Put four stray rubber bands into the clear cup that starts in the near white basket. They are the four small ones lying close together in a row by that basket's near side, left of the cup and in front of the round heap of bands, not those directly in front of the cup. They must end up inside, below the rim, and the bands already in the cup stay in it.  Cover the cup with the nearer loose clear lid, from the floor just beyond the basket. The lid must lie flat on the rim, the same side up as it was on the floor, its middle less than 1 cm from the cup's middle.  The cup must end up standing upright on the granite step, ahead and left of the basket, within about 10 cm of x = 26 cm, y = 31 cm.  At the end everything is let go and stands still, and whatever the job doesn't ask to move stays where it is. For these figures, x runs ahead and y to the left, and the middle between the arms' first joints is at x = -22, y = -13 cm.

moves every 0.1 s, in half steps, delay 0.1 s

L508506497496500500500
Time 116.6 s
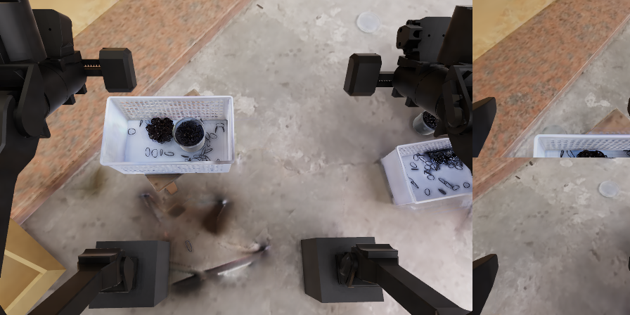C572 R570613334499567574600499502087 L442610331499565576600499502086

L514512493489500500500
L532526486477500498500
L546538479468500499500
L566556468454500500500
L578566462446500498500
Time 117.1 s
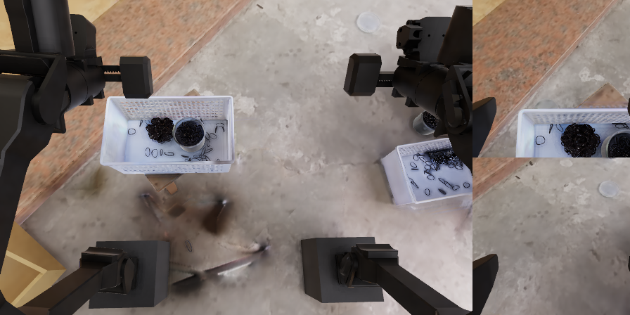C572 R570613334499567574600499502086 L451618326499580560600500501086

L586570459442500498500
L585568461441500500500
L572558466450500500500
L559548471459498499500
L539532482472498499500
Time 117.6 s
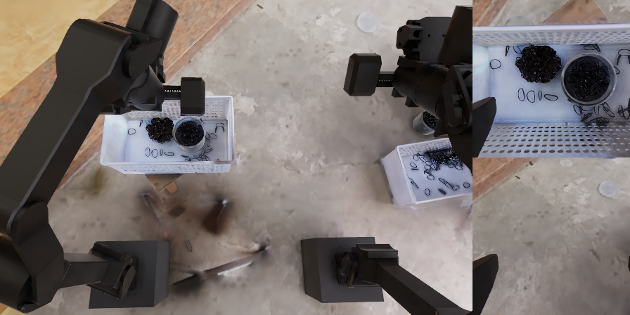C572 R570613334499567574600499502086 L471634316498599515600501501086

L525518489483500499500
L511506496494500499500
hold
hold
hold
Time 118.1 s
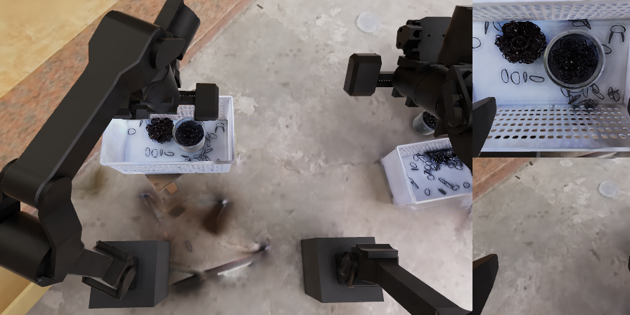C572 R570613334499567574600499502086 L474636315499599510600501501086

hold
L503510503
L505524504
L511552509501500498500
L517574512
L520586513503498499500
L520586515
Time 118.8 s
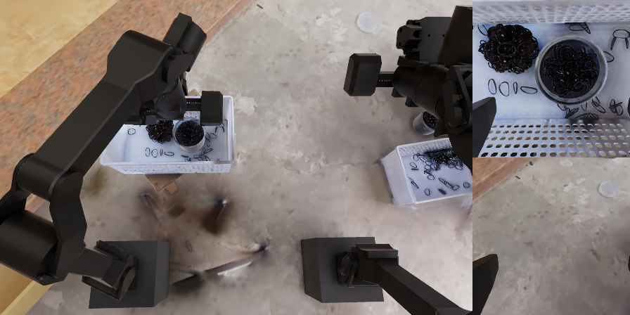C572 R570613334499567574600499502086 L476650317499599511600501502086

L515564511
L508540506503500499500
L503516503
L501504503
hold
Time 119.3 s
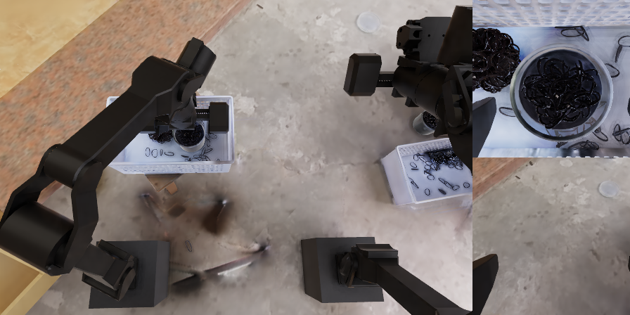C572 R570613334499567574600499502086 L478659319500599513600500502086

hold
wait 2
L500508500
L500516500
L499530497
L500538500
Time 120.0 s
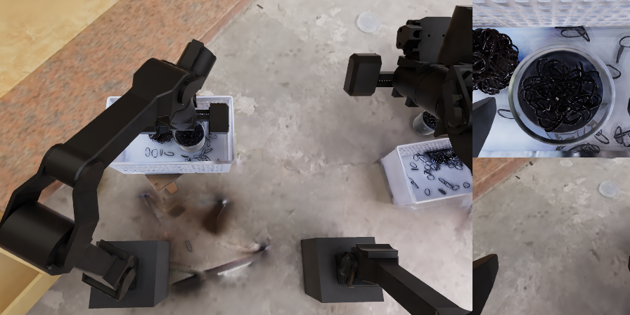C572 R570613334499567574600499502086 L478662319500599513600500502086

L500536500
L500524500
L501512498498500499495
L500506500498500499495
L500502500500500500490
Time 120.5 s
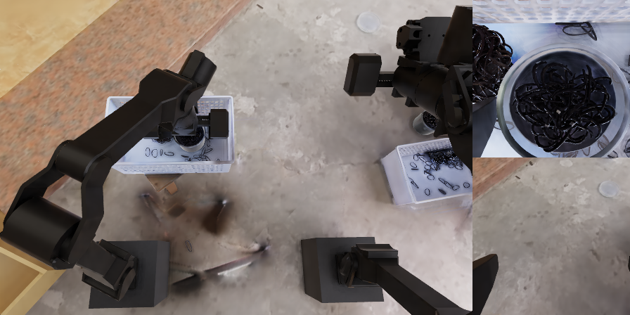C572 R570613334499567574600499502086 L478667319500599513600500502078

L498500499500500500490
L500500500500500500490
L501500498500500500490
L501500498500500500490
L501502498500500500495
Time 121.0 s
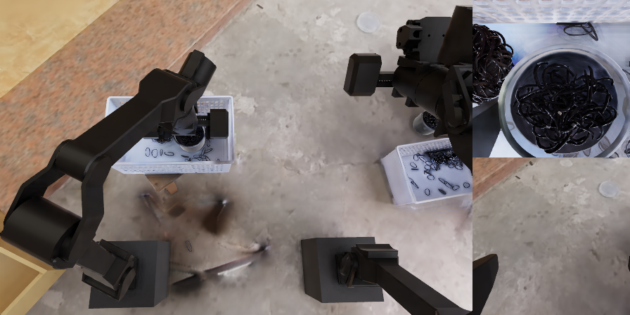C572 R570613334499567574600499502086 L478667319500599513600500502074

L500500500500500500495
L498500499500500500495
L497488497500500500505
L494476493
L485446489
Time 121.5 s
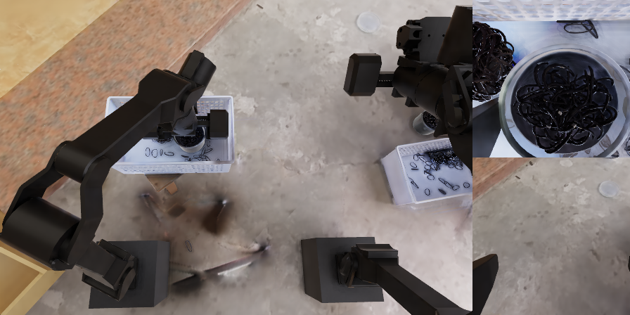C572 R570613334499567574600499502086 L478665318499599512600500502074

L477422483
L454400491500496500500
L435390498500494500500
L411400518502488501500
L402414529502486501500
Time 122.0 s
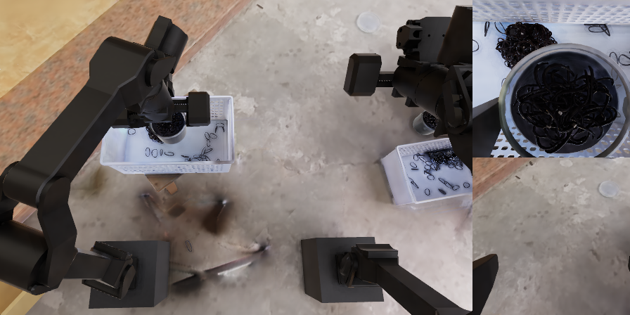C572 R570613334499567574600499502086 L465642318499599513600500507074

L387438544502482501500
L384456554500482500500
L381482561500480500500
L382498564502480501500
L384522565502480501500
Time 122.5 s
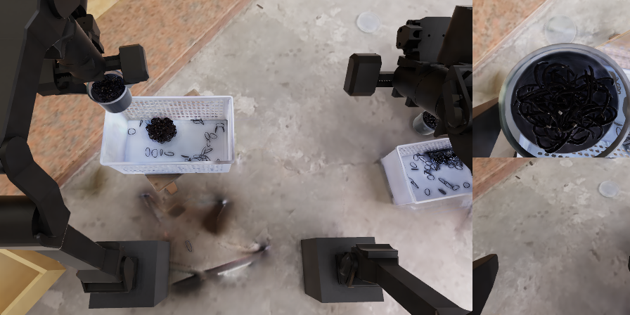C572 R570613334499567574600499502086 L436633332497599513597500524074

L388538567502482501500
L396560563500486500500
L404574560500490500500
L418594552500494500500
L428606545502496501500
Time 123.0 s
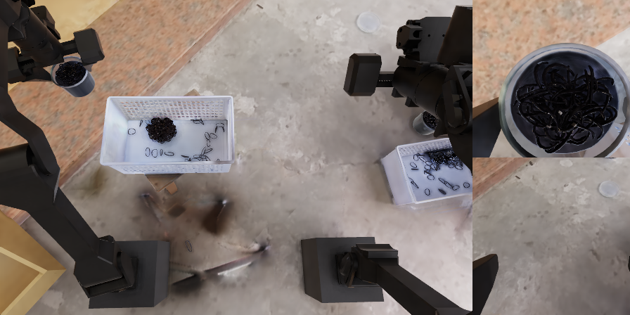C572 R570613334499567574600499502086 L409653348495599512593500536074

L443618534
L451626527
L469618517
L480610511
L489580506
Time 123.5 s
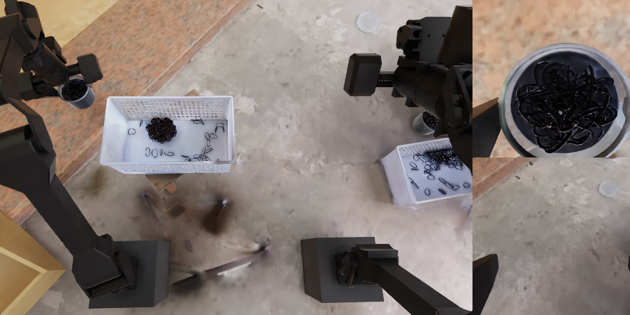C572 R570613334499567574600499502086 L401680352496599512593500536074

L491556505
L495534502
L499524502
L500512500
hold
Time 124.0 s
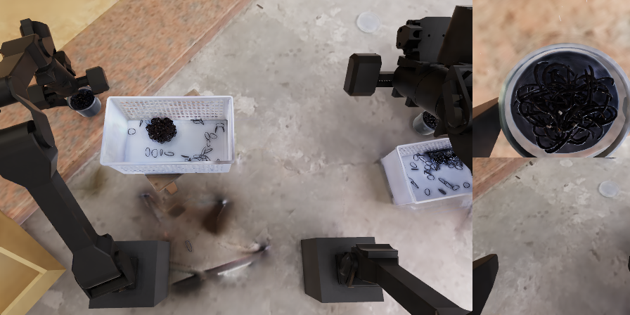C572 R570613334499567574600499502086 L400688352496599513593500536074

L498504499498500499514
L500502500498500499513
L500502500500500500509
hold
hold
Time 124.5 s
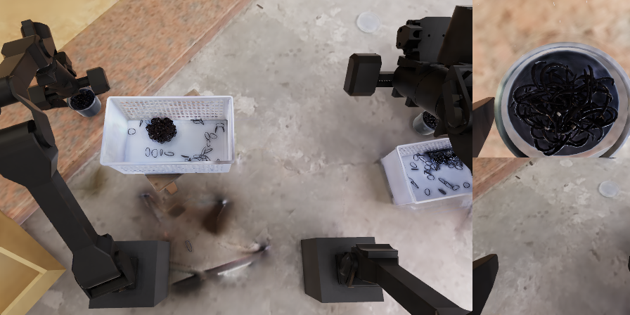C572 R570613334499567574600499502086 L400689352496599512593499536086

hold
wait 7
L502488496
L505478493
L513450486
L520430478
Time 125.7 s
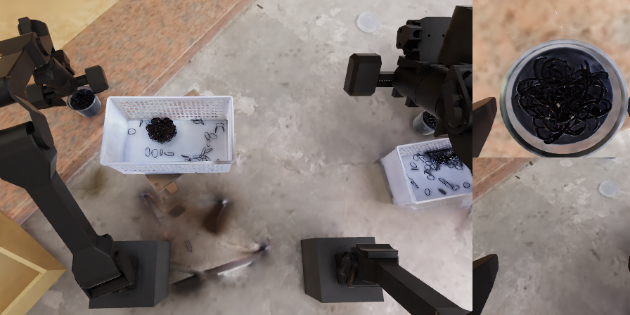C572 R570613334499567574600499502086 L401684351496599513593499536086

L537406470498502499500
L550396465498506499500
L569396463496512500460
L579404460494514499460
L593418458492520499460
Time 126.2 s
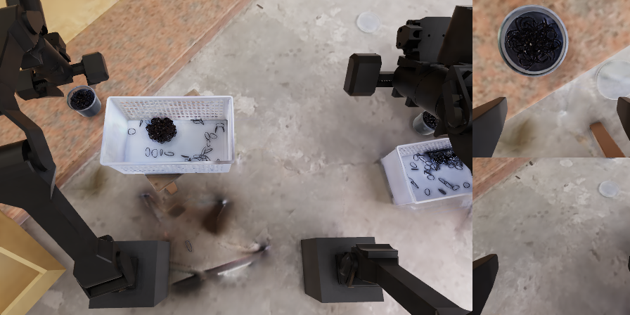C572 R570613334499567574600499502086 L415659343497599510596500529050

L599426454493524497479
L609446452492526499500
L614460450490526498500
L616488444490526498500
L614508439490524498500
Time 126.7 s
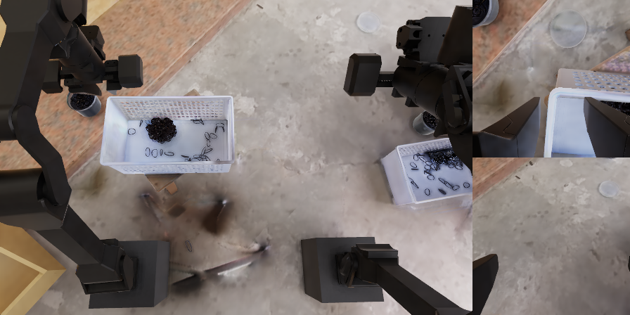C572 R570613334499567574600499502086 L441645331500600503600500507028

L602538436495518498500
L594560434496512498500
L574584436
L558598438
L533594449
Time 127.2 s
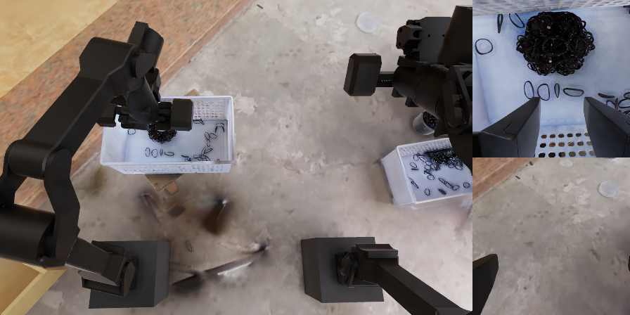C572 R570613334499567574600499502086 L462661314500600500600500497028

L521584457
L509556474
L505536483
L502514495
L501504498
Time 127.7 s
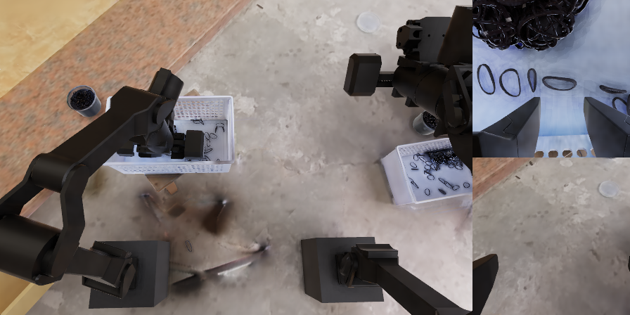C572 R570613334499567574600499502086 L465674307500600501600500497028

hold
hold
L500510500
L500518500
L500522500
L500522500
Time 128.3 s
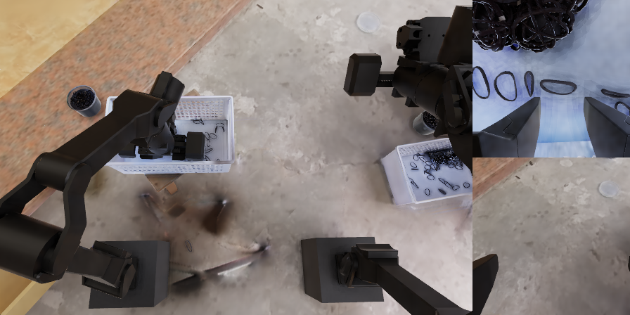C572 R570613334499567574600499502086 L465676307500600501600500497028

L498514499
L498506499
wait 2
L498500504
L500500509
L501498512
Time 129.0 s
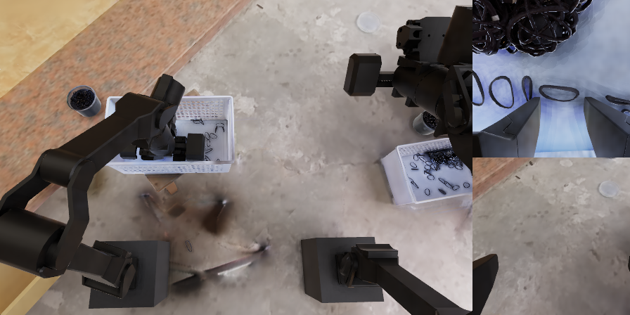C572 R570613334499567574600499502086 L465678308500600500600500498028

L500498515
L500500511
L502500505
L501498503500500500491
L502498501500502500491
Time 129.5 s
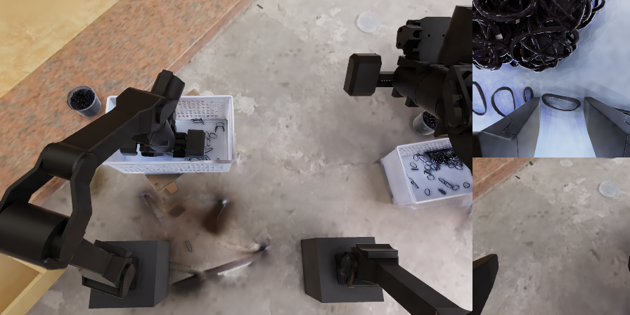C572 R570613334499567574600499502086 L465678310500600500600500498023

hold
hold
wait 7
L497488501
L496476500
L486446507
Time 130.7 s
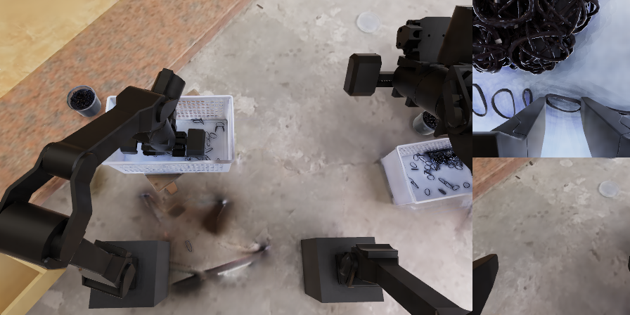C572 R570613334499567574600499502086 L465676310500600501600500497021

L477422512500498500500
L457402529503490499495
L439396539503486499495
L419408554505478502495
L411422564505474502508
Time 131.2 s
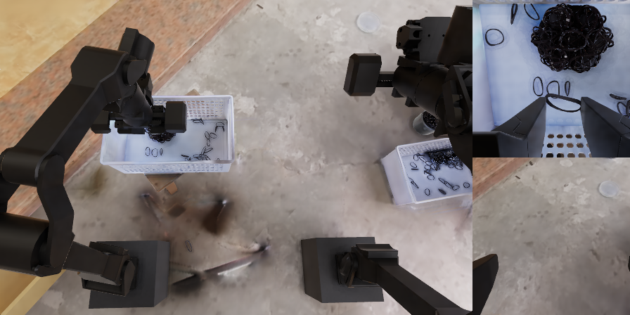C572 R570613334499567574600499502086 L453653319500600502600500506021

L401448570505472502500
L393464575506470501500
L392494577506474501500
L392514577505476502500
L396544572504482502500
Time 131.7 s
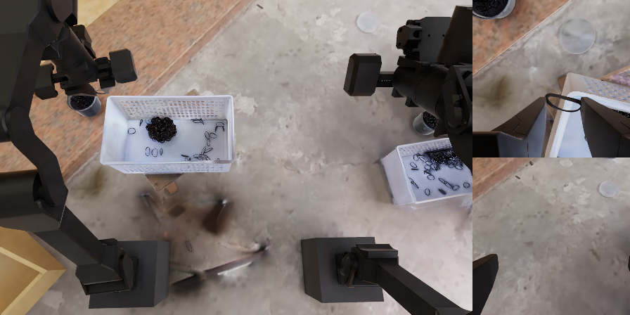C572 R570613334499567574600499502086 L427648338498600507595500530021

L402560568502488501500
L411582559500494500500
L419592554
L430602546
L439606539
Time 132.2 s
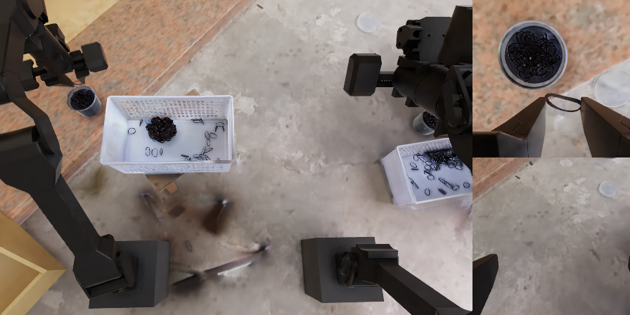C572 R570613334499567574600499502086 L405669352497600507593500536021

L455590528
L467572520
L484548511
L494534504
L500518500
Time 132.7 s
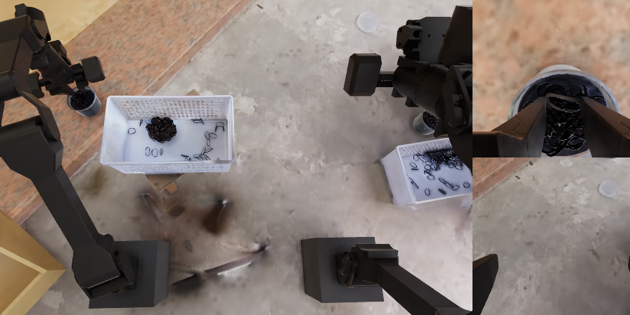C572 R570613334499567574600499502086 L398686356497600507593500536021

L500506500
hold
hold
L500500500500500500514
L500498500500500500509
hold
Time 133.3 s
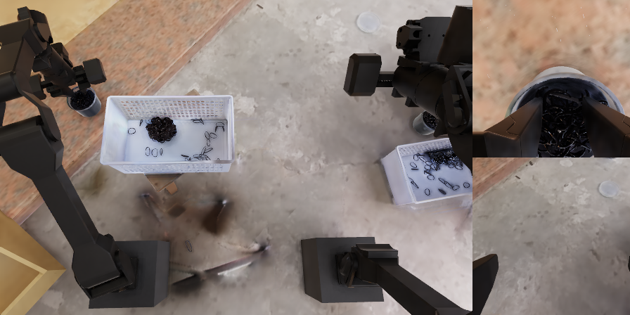C572 R570613334499567574600499502086 L398687356497600507593500536029

L500496500500500500495
L504486495500500500506
L506474492
L516444479
L524420469
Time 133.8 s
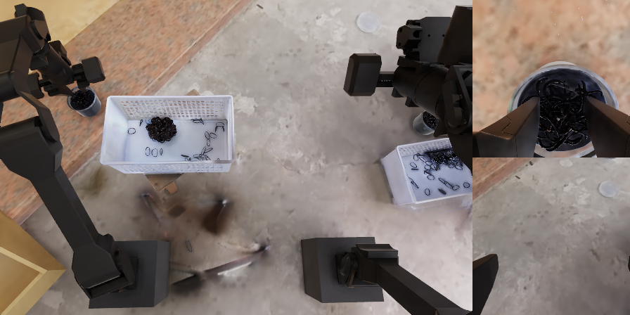C572 R570613334499567574600499502086 L400679353497600507594500535029

L543400456500502500500
L557392444498506499500
L575400434496512498496
L585410430496516498500
L598428427495520498500
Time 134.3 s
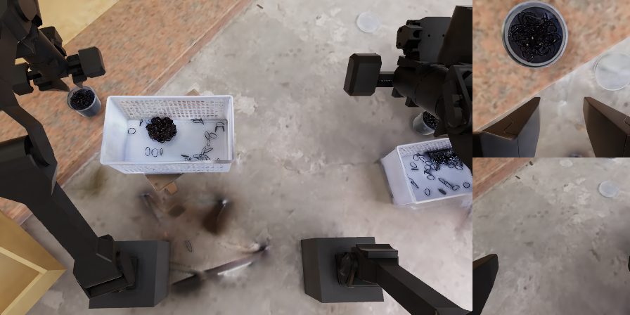C572 R570613334499567574600499502086 L415655341498600506596500529022

L604442423494524499500
L611466422494524499500
L615482422494524499500
L616514424495522498500
L614538430495518498500
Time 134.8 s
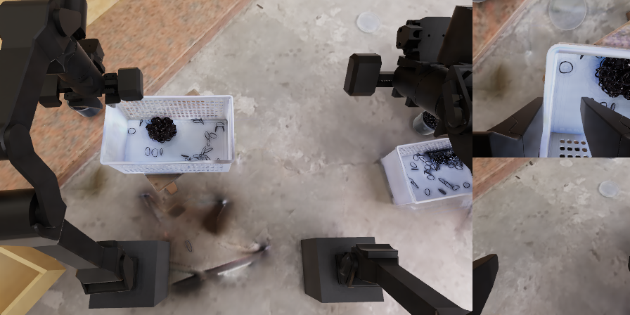C572 R570613334499567574600499502086 L443646322500600502600500508024

L599576443496512498500
L583598456
L556604472
L538598484
L518570493
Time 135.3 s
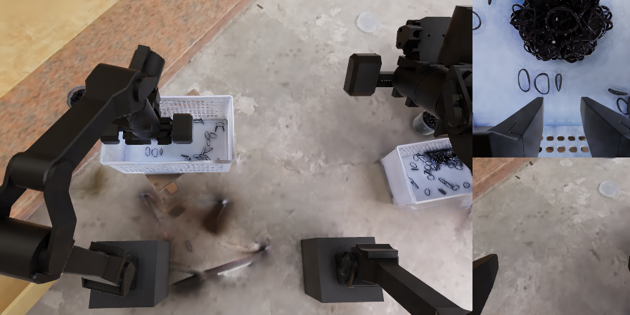C572 R570613334499567574600499502086 L461668311501600501600499503024

L511546496
L504518502
L501506498
hold
hold
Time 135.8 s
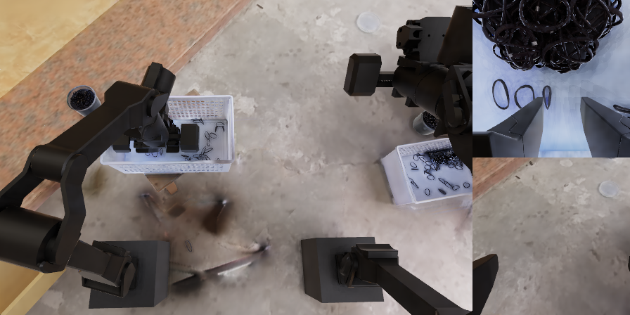C572 R570613334499567574600499502086 L462674311501600501600499502024

hold
L496508498
L495516498
L496522498
L498522499
L500512500
L500504500
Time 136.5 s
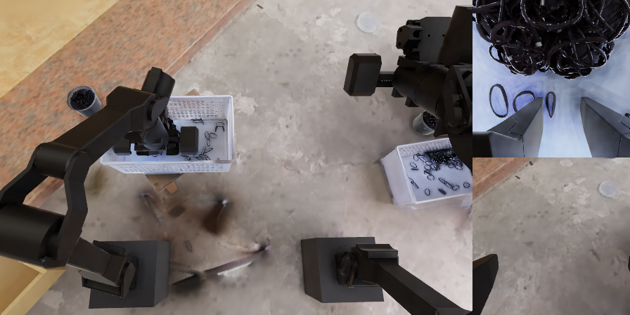C572 R570613334499567574600499502086 L462678311501600501600499503024

hold
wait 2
L500498500
L500498500499500502482
L500500500499500502482
L498500499500500500493
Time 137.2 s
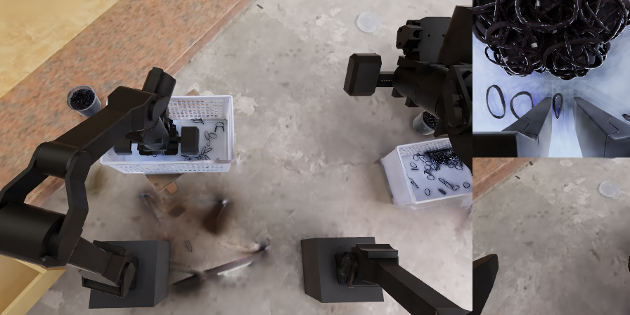C572 R570613334499567574600499502086 L462678311500600501600499503004

hold
hold
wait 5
L499488502
L497476501
L491446505
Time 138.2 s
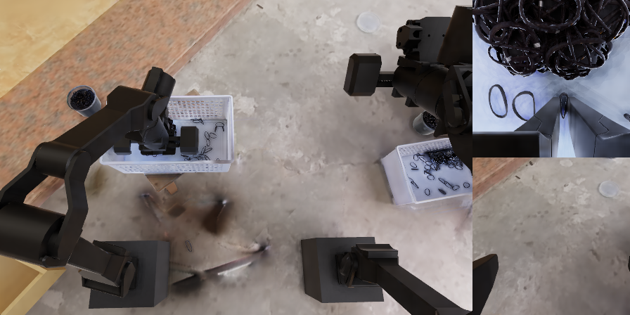C572 R570613334499567574600499502086 L461676310500600500600500503004

L487420505
L472396518503496499500
L457386523
L433396538504488500496
L416414548506482501500
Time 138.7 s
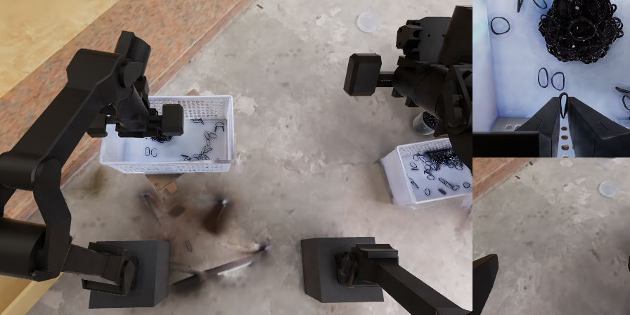C572 R570613334499567574600499502086 L452652316500600501600500506004

L398448558506476501500
L390474565508476501509
L390506567508476501500
L393526569508476501500
L399548567506480501500
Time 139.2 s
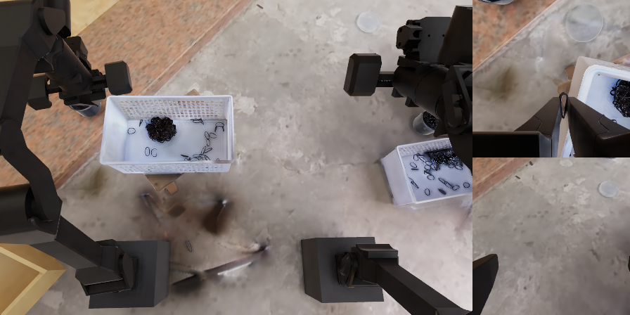C572 R570613334499567574600499502086 L425649331498600506596500528004

L402560564504484500500
L413576560503492499500
L419584556503496499500
L430592550
L441596544
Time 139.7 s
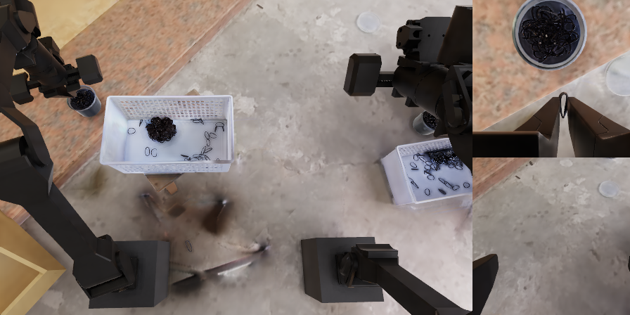C572 R570613334499567574600499502086 L403670345497600507593500536004

L459580534
L472566525
L487544514
L497530507
L500512504
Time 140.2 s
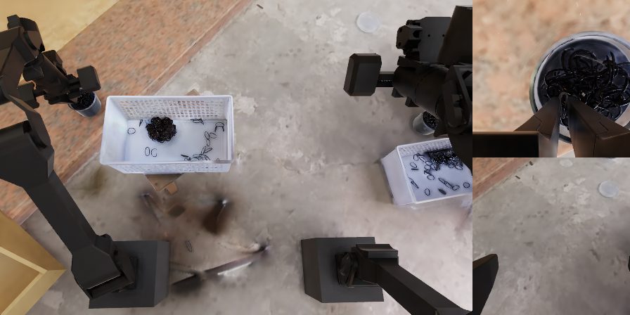C572 R570613334499567574600499502086 L397686349498600507593500536004

L502502505
hold
L500498504
hold
L501496503
L503496503
hold
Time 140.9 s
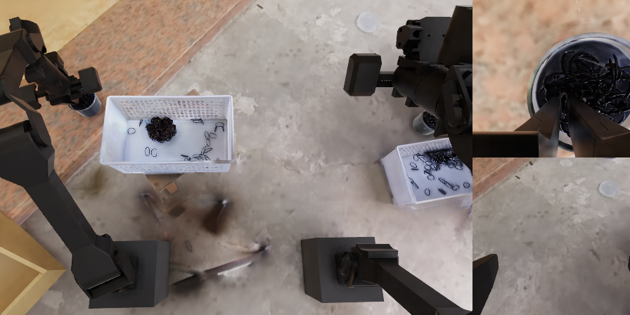C572 R570613334499567574600499502086 L397687349498600507593500536004

hold
hold
hold
L498500499500498500514
L498498499500498500509
hold
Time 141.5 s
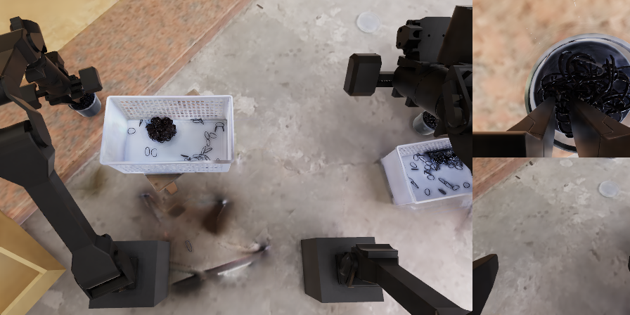C572 R570613334499567574600499502086 L397686349498600507593499536019

L500498500500500500495
L503488497500500500506
L503478493
L510450482
L516432474
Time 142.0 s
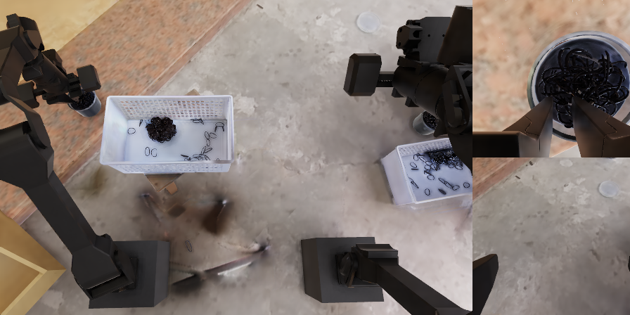C572 R570613334499567574600499502086 L398679347498600507593499536012

L529410463500502500500
L543398456
L565402448497508501535
L578410447496512500535
L590428444496516498522
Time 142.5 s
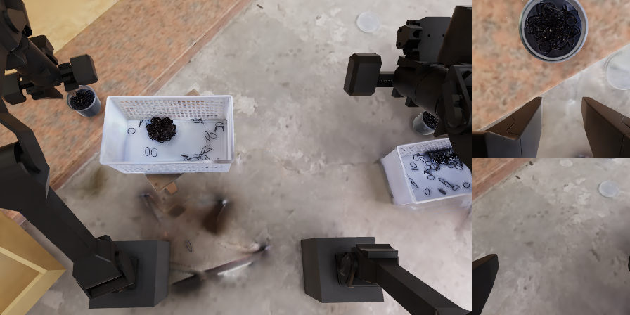C572 R570613334499567574600499502086 L410657338498600507595500531047

L597438442496516498500
L607458440495518498500
L612468440494520499500
L615490441494522499500
L615506441495522498500
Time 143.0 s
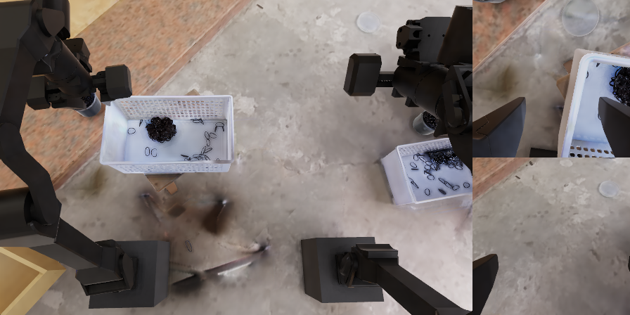C572 R570613334499567574600499502086 L437646323500600503599500514047

L611532442495518498500
L606550444496516500500
L583578451496510500500
L561598457
L527598468
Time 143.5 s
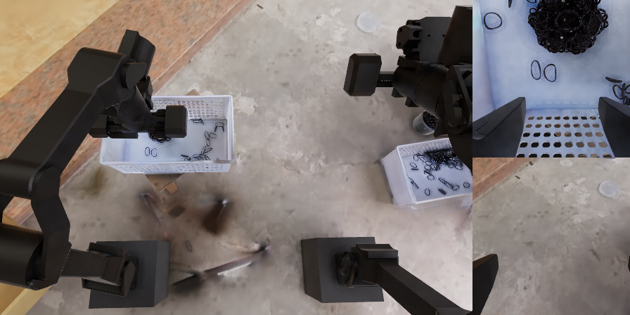C572 R570613334499567574600499502086 L460660310500600500600500503047

L511588481
L498562490
L499540493
L499516497
L498506495
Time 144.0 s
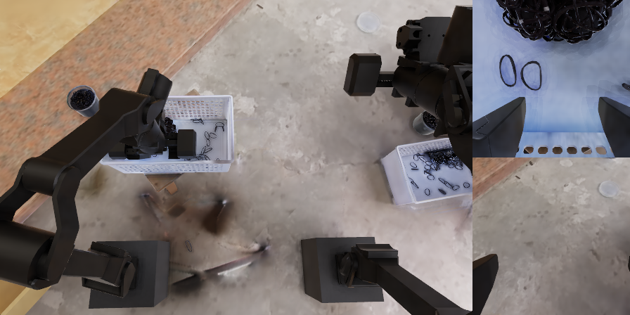C572 R570613334499567574600499502086 L461674307500600500600500503047

hold
hold
L496508498
L495514498
L494516499
L496516500
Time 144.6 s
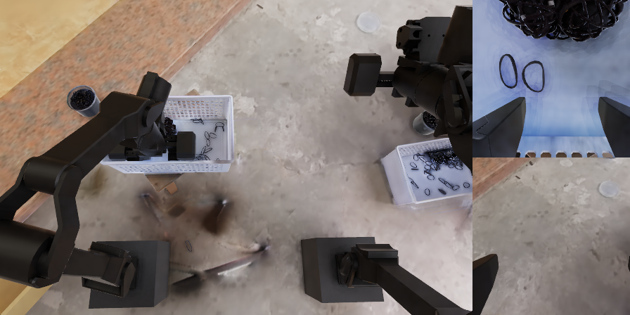C572 R570613334499567574600499502086 L460676306500600500600500503047

L498514499
L499512497
L500506500
hold
hold
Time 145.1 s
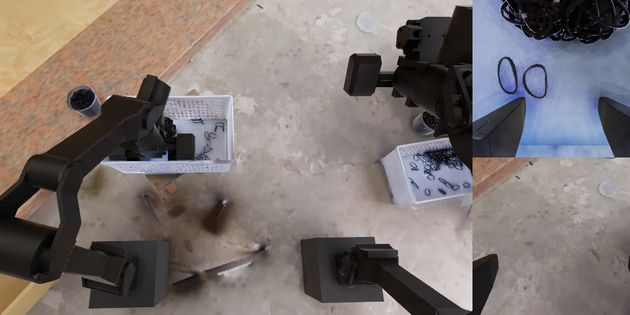C572 R570613334499567574600499502086 L460678306500600500600500503047

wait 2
L498500504
L499500508
L500500515
L498498519
L498500519
L499500517
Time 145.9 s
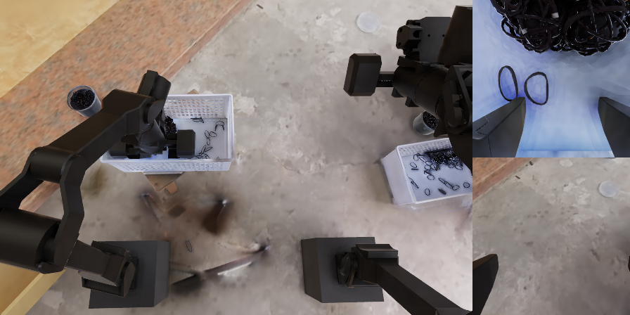C572 R570613334499567574600499502086 L460678309500600500600500503047

L500500509
L500500504
L500500500500500500463
L500500500500500500463
L497500501500500500477
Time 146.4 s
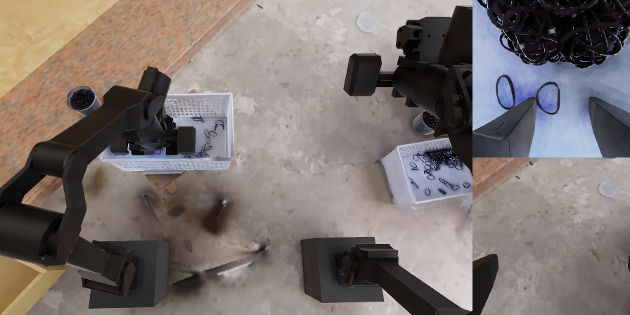C572 R570613334499567574600499502086 L460678311501600500600499503013

hold
hold
hold
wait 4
L500488500
L498478499
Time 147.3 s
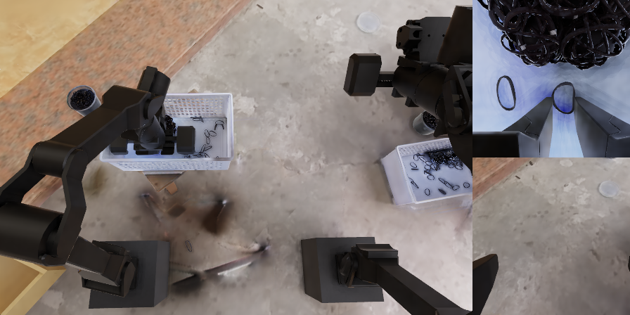C572 R570613334499567574600499502086 L459677311500600500600500503013

L497446503
L494422504
L481396513503498499500
L467384516503496499500
L441394531504488500495
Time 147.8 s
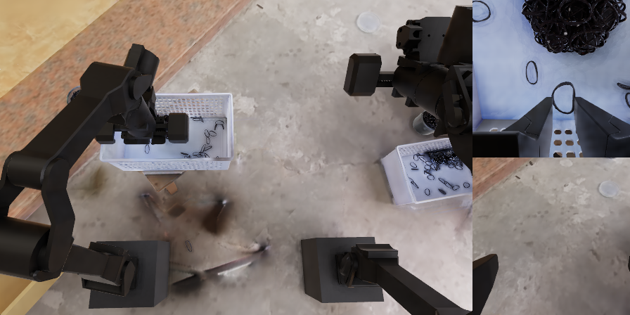C572 R570613334499567574600499502086 L454655314500600500600500506012

L421410540506484501495
L401446551506478501495
L392474557505474502509
L390510565505474502500
L396530568508476501500
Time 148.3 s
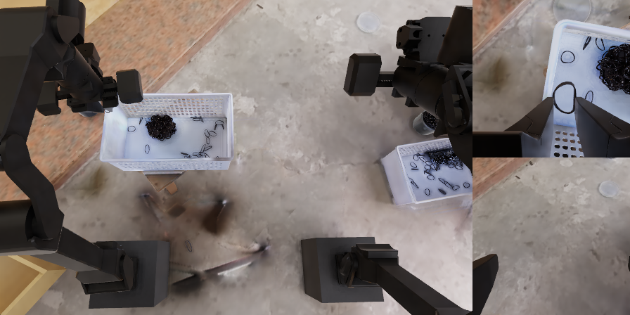C572 R570613334499567574600499502086 L429648328498600505597500526012

L403554567506480501500
L411566568504484500500
L423580567502490501500
L432588566
L448592563
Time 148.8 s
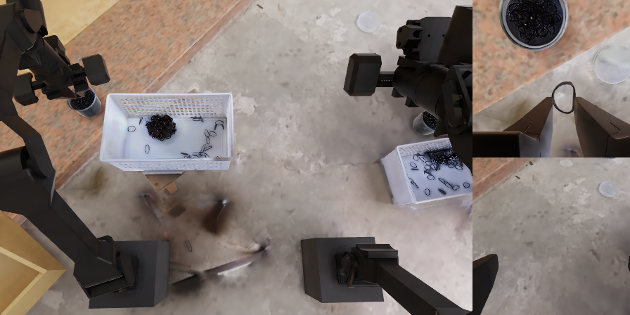C572 R570613334499567574600499502086 L410665343497600507593500536012

L461594559
L478580545
L487564534
L495542517
L499530508
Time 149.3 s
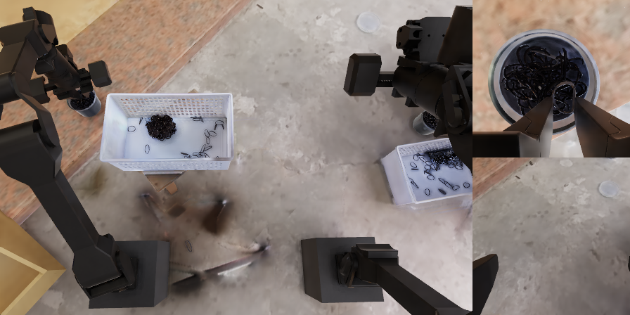C572 R570613334499567574600499502086 L404684352497600506593500536012

L501514503
L504504502
hold
hold
L501498503503498499514
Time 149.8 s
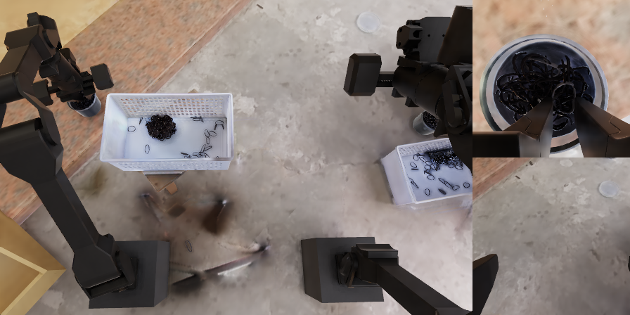C572 R570613334499567574600499502086 L404687352497600506593500536012

L501496503503498499509
L500496500
L500498500500500500495
L504486500500500500506
L508474501
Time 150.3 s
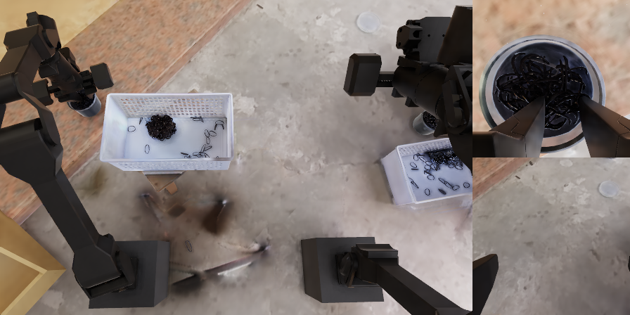C572 R570613334499567574600499502086 L404685352498600507593500536021

L522444501
L530420500
L549398487500504500500
L562390473498506499500
L575396459498512499540
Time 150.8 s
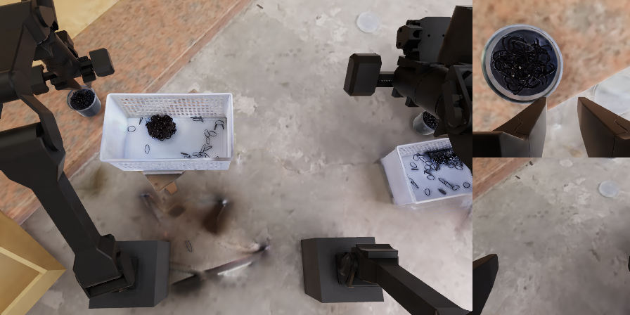C572 R570613334499567574600499502086 L415662349498600507595500532027

L585406446496516498540
L593426432494522499540
L598438425494524499531
L600464417495524498517
L600482413495526498500
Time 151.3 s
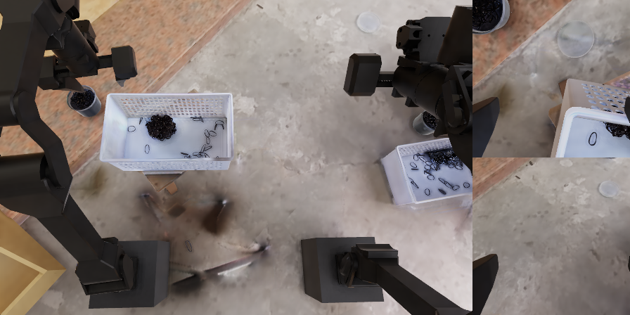C572 R570613334499567574600499502086 L436646334499600503599500516088

L600520413495522498500
L594546415496518498500
L577582429496510498500
L559604445
L537608466
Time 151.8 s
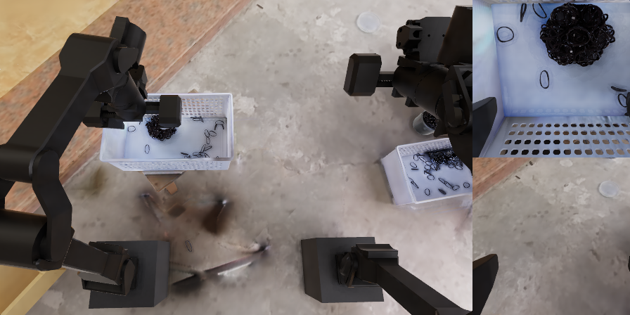C572 R570613334499567574600499502086 L457659315500600500600500502085

L521598481
L510568493
L505544493
L503518499
L500506496
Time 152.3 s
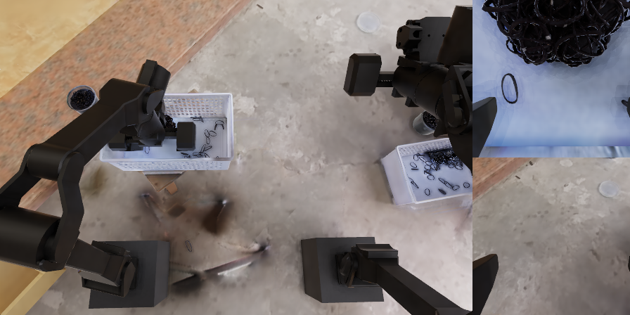C572 R570613334499567574600499502086 L460674311500600500600500502085

L500500500
hold
L498506505
L494512508
L492514508
L496514505
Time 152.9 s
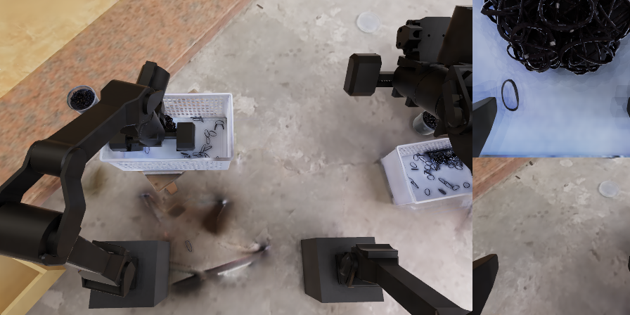C572 R570613334499567574600499502086 L459676313500600501600500503085

L498514499
L500514500
L500508500
L498504499
L501504498
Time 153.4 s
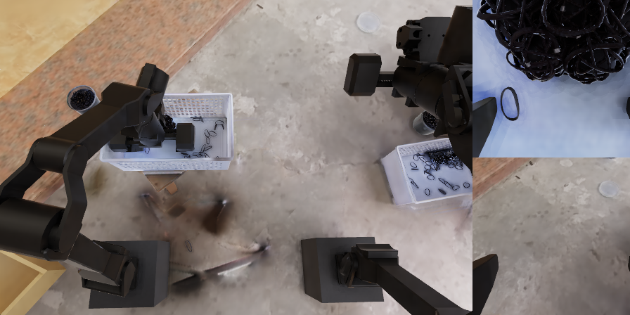C572 R570613334499567574600499502086 L459678313501600501600499503085

L499504497
L499504497
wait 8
L500502500
L500500500
L500500500499500502460
L500500500500500500460
L498502499500500500460
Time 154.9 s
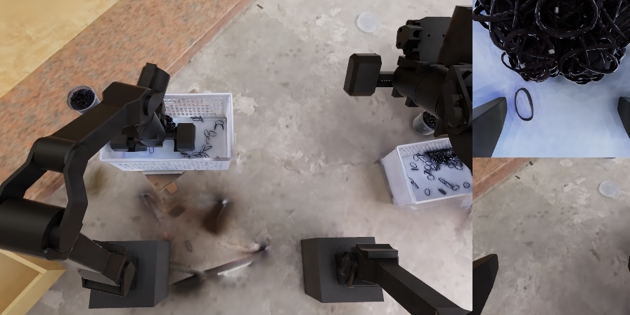C572 R570613334499567574600499502086 L460678313501600501600499502051

L496502498499500502460
L498502499499500502480
L498502499500500500494
hold
hold
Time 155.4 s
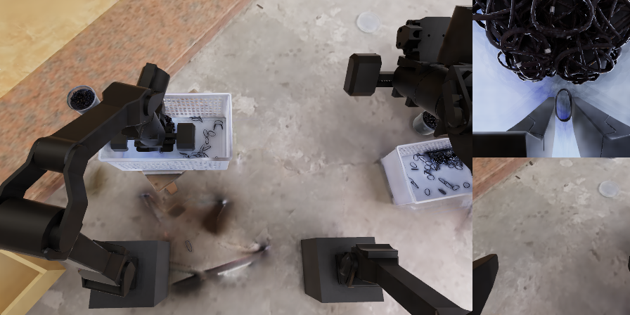C572 R570613334499567574600499502086 L460678313501600501600499503010

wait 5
L500488500
L499478502
L496448509
L495424511
L480398520503496499500
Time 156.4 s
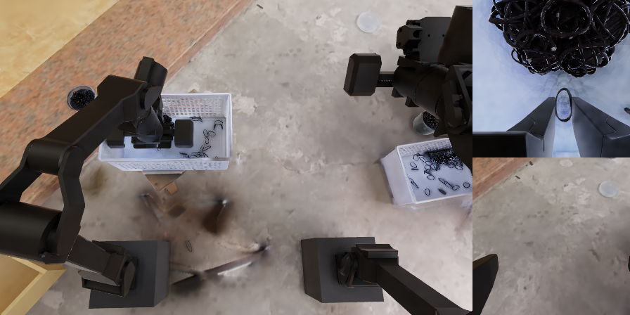C572 R570613334499567574600499502086 L458669314500600501600500503010

L468388528502494501500
L441394540504486500495
L424408548506478501495
L403444556508472501495
L395468561508472501509
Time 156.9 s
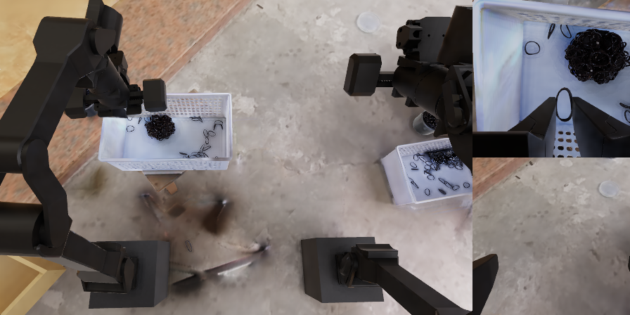C572 R570613334499567574600499502086 L440646326499600504598500520009

L392504562506474501500
L394526563506476501500
L402552560504484502500
L407566557504488502500
L418580553504494500500
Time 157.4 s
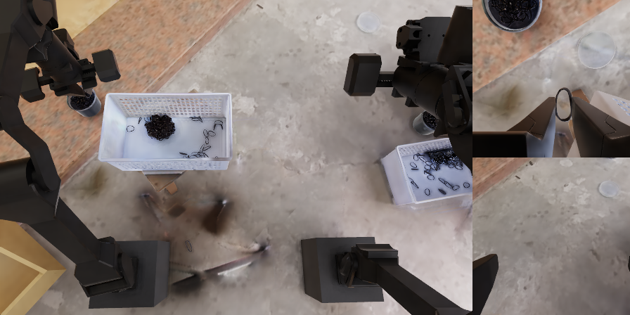C572 R570613334499567574600499502086 L415658341497600507593500535009

L424588549
L434594545
L445594541
L462576531
L472562523
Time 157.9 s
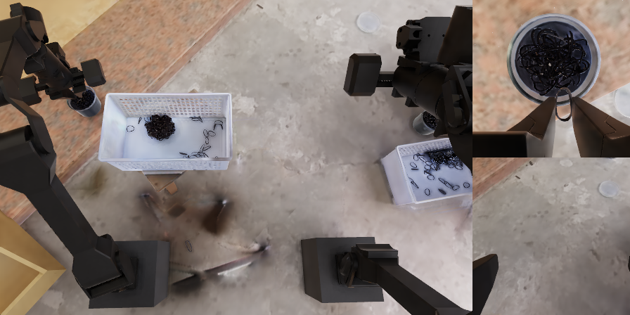C572 R570613334499567574600499502086 L402680349497600507593500536009

L487540514
L497528507
L501512503
L502504501
hold
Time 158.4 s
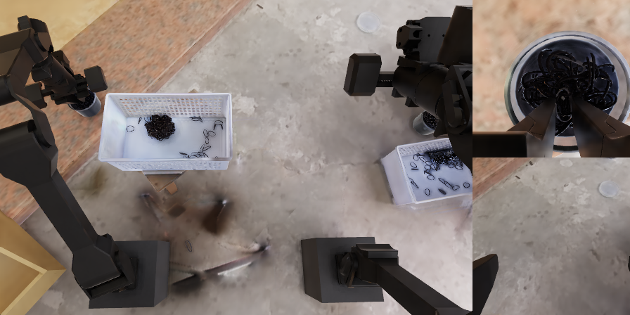C572 R570613334499567574600499502086 L400687350498600507593500536009

L501496503
L501496503
L501496503
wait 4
L500498500499500502514
L500498500500498500509
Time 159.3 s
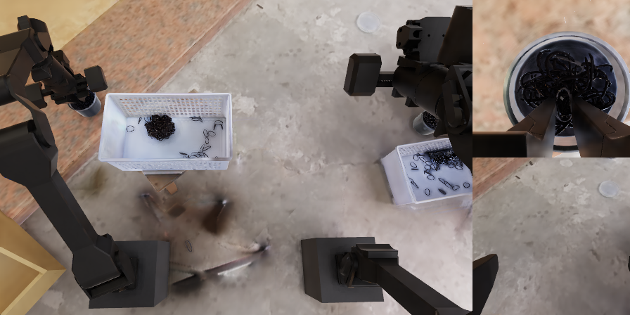C572 R570613334499567574600499502086 L400686350498600508593499536014

hold
L500498500500500500494
L504488500499500502506
L510478502
L530472502499492497540
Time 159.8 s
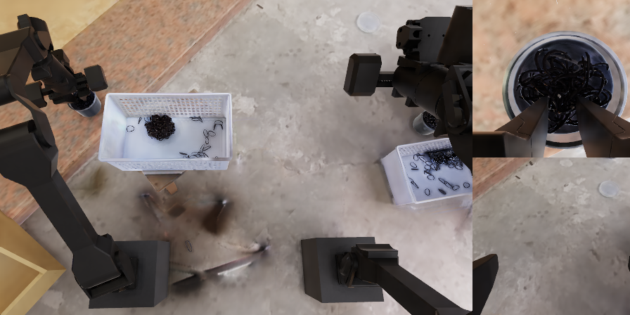C572 R570613334499567574600499502086 L401684350497600508593500536017

L551468503495484496540
L580488502491464492540
L600510502490448489534
L605542500490442489520
L604566498488446488505
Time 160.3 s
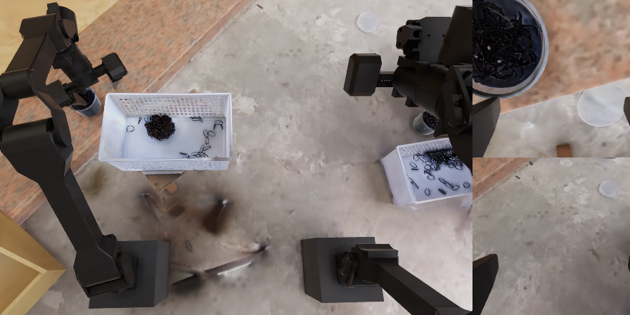C572 R570613334499567574600499502086 L421683351501600501577499564088

L586590494491462492500
L570602494495478496500
L543596492499492497500
L526584492
L511558494
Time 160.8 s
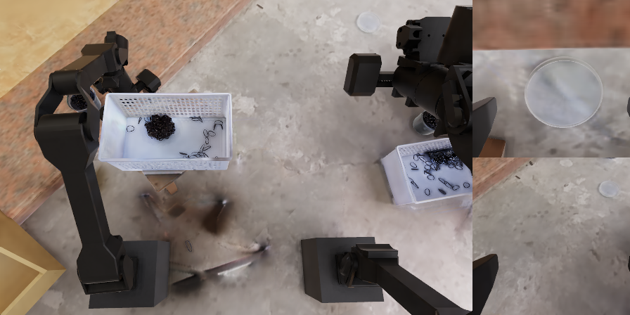C572 R570613334499567574600499502086 L435705349504600497564500577086

L506538496
L503516499
L501506498
hold
hold
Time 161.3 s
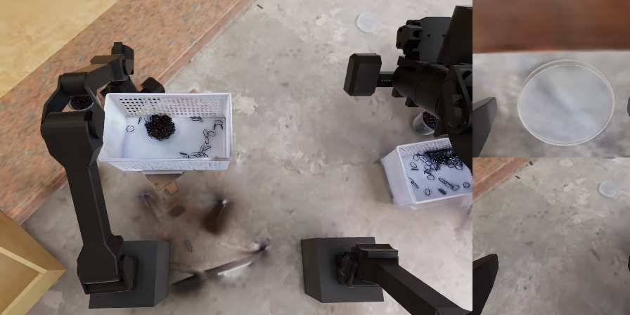C572 R570613334499567574600499502086 L436710349504600497564500577086

L502512501
L503522503499500502500
L502532505503500503500
L502538505
L505528498
L511514494
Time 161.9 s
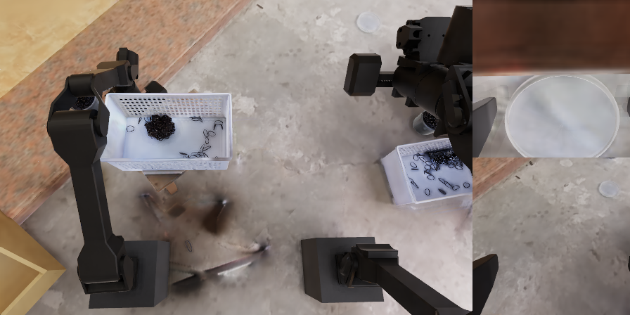C572 R570613334499567574600499502086 L437717349503600498564500577086

L509504495499500502495
L503500497501500503495
L499500497502500501495
L498500499500498500495
L499500502500498500495
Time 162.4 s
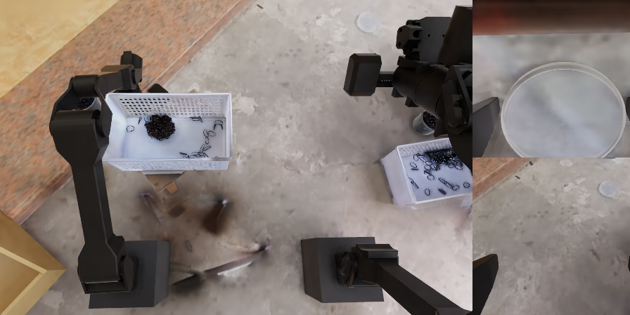C572 R570613334499567574600499502086 L438718349502600499564500577081

L499500502500500500495
L499502497500500500508
hold
hold
hold
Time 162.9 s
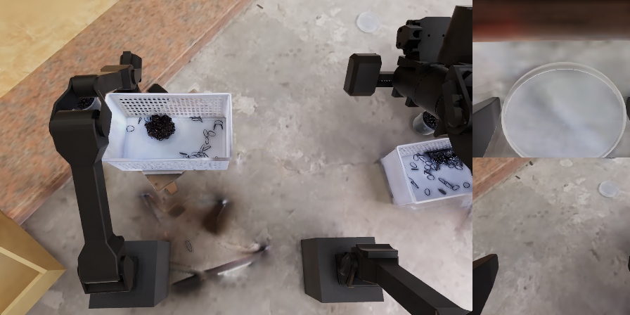C572 R570613334499567574600499502086 L438718348502600499564500577081

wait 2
L499488502
L499476502
L497446507
L494422508
L484396511500496500500
L474380510502494501500
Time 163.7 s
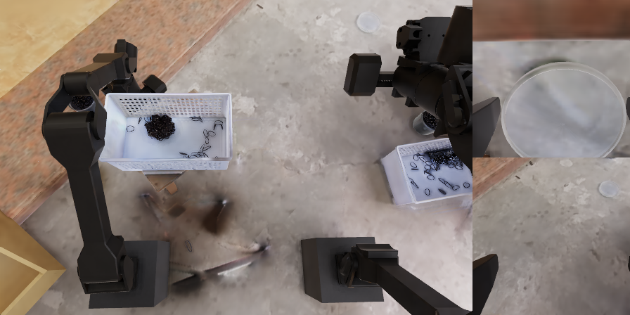C572 R570613334499567574600499502086 L437703351502600499563500578081

L453378508503482503500
L438382506502474505500
L414402506503458508500
L398416503505450509500
L386452500505448509500
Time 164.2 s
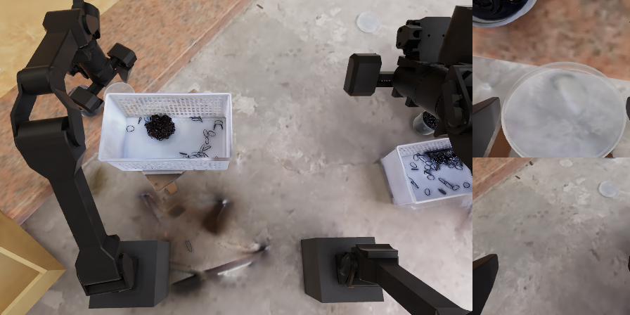C572 R570613334499567574600499502086 L420676353497600501540500592081

L383480499505450509500
L402518499502468505500
L422538499501484503500
L457540499
L480532500
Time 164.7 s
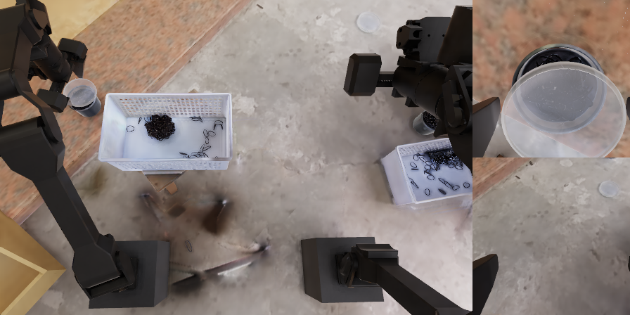C572 R570613334499567574600499502086 L398680353492600501516500599081

L496514500
L497504501
L498500499
hold
L500508500
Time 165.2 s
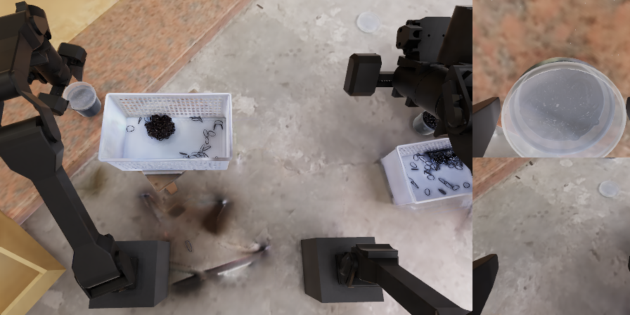C572 R570613334499567574600499502086 L397682353492600501516500599081

L499512502
L500512500
L498510499
L496506500
L491502500500500496500
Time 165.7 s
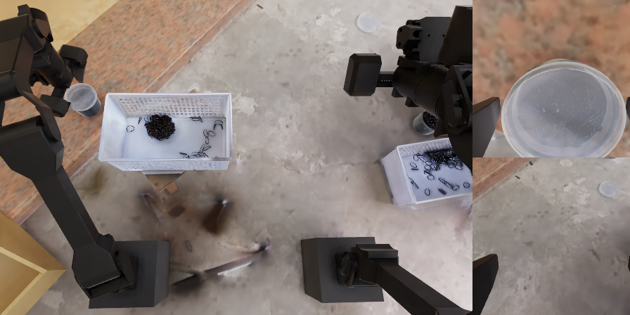C572 R570613334499567574600499502086 L397684353492600501516500599081

L493504501500500491500
L496506500499500488500
L501508498497502488500
L500506500499500488500
L502504501499500493500
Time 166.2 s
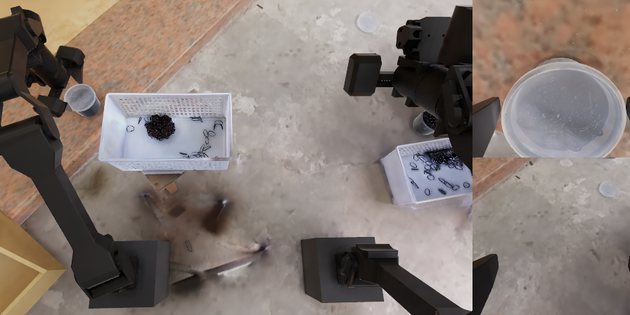C572 R570613334499567574600499502086 L396685353501600500517500599081

hold
L500500500500500500514
L500500500500500500506
hold
hold
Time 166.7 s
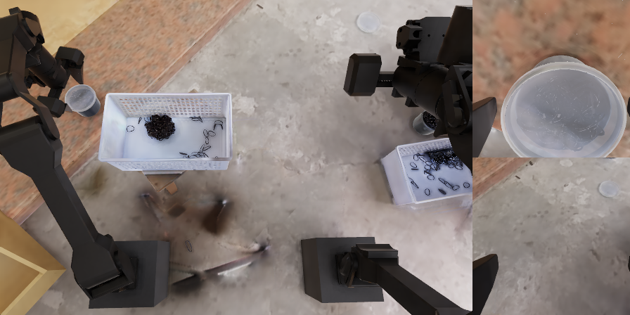C572 R570613334499567574600499502086 L396686353502600500516500599086

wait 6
L498490499
L496482500
L506464501
L518448499
L537450495
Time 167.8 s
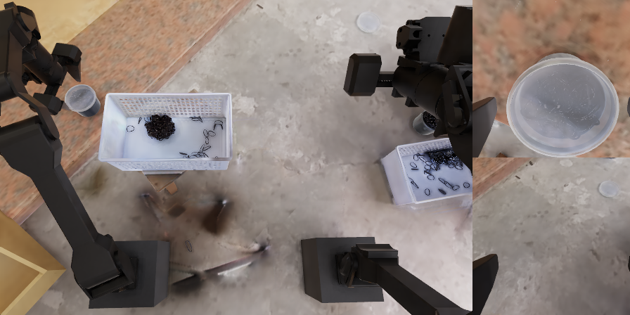C572 R570613334499567574600499502086 L398680353502600499517500599086

L551456494
L540472494
L524482495
L511494496
L505498498
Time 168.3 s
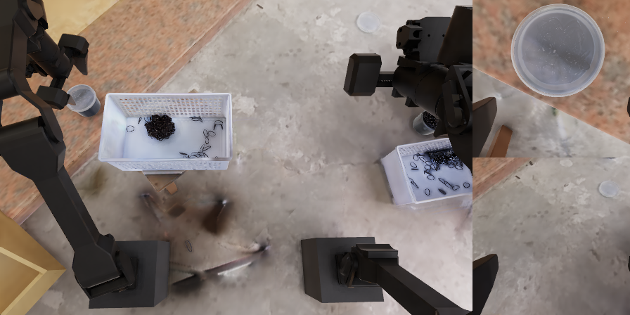C572 R570613334499567574600499502086 L405672352502600500517500599086

hold
hold
hold
hold
hold
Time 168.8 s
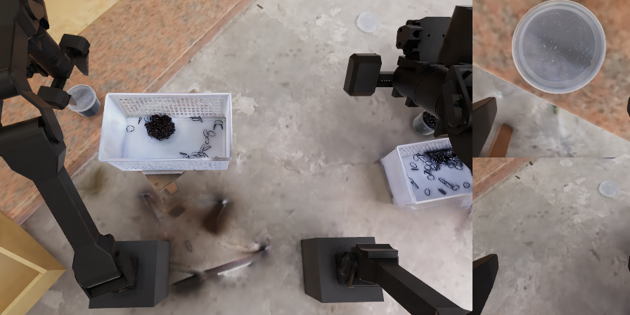C572 R570613334499567574600499502086 L406673352502600500517500599086

hold
hold
hold
hold
hold
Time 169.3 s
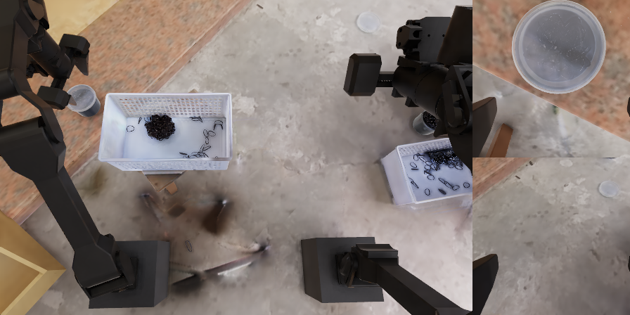C572 R570613334499567574600499502086 L406673352502600500517500599086

hold
hold
hold
hold
hold
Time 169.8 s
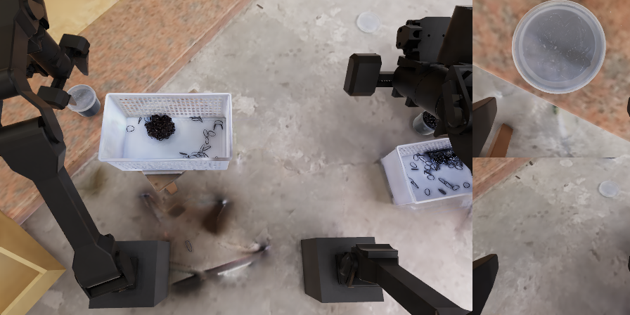C572 R570613334499567574600499502086 L406673352502600500517500599086

done
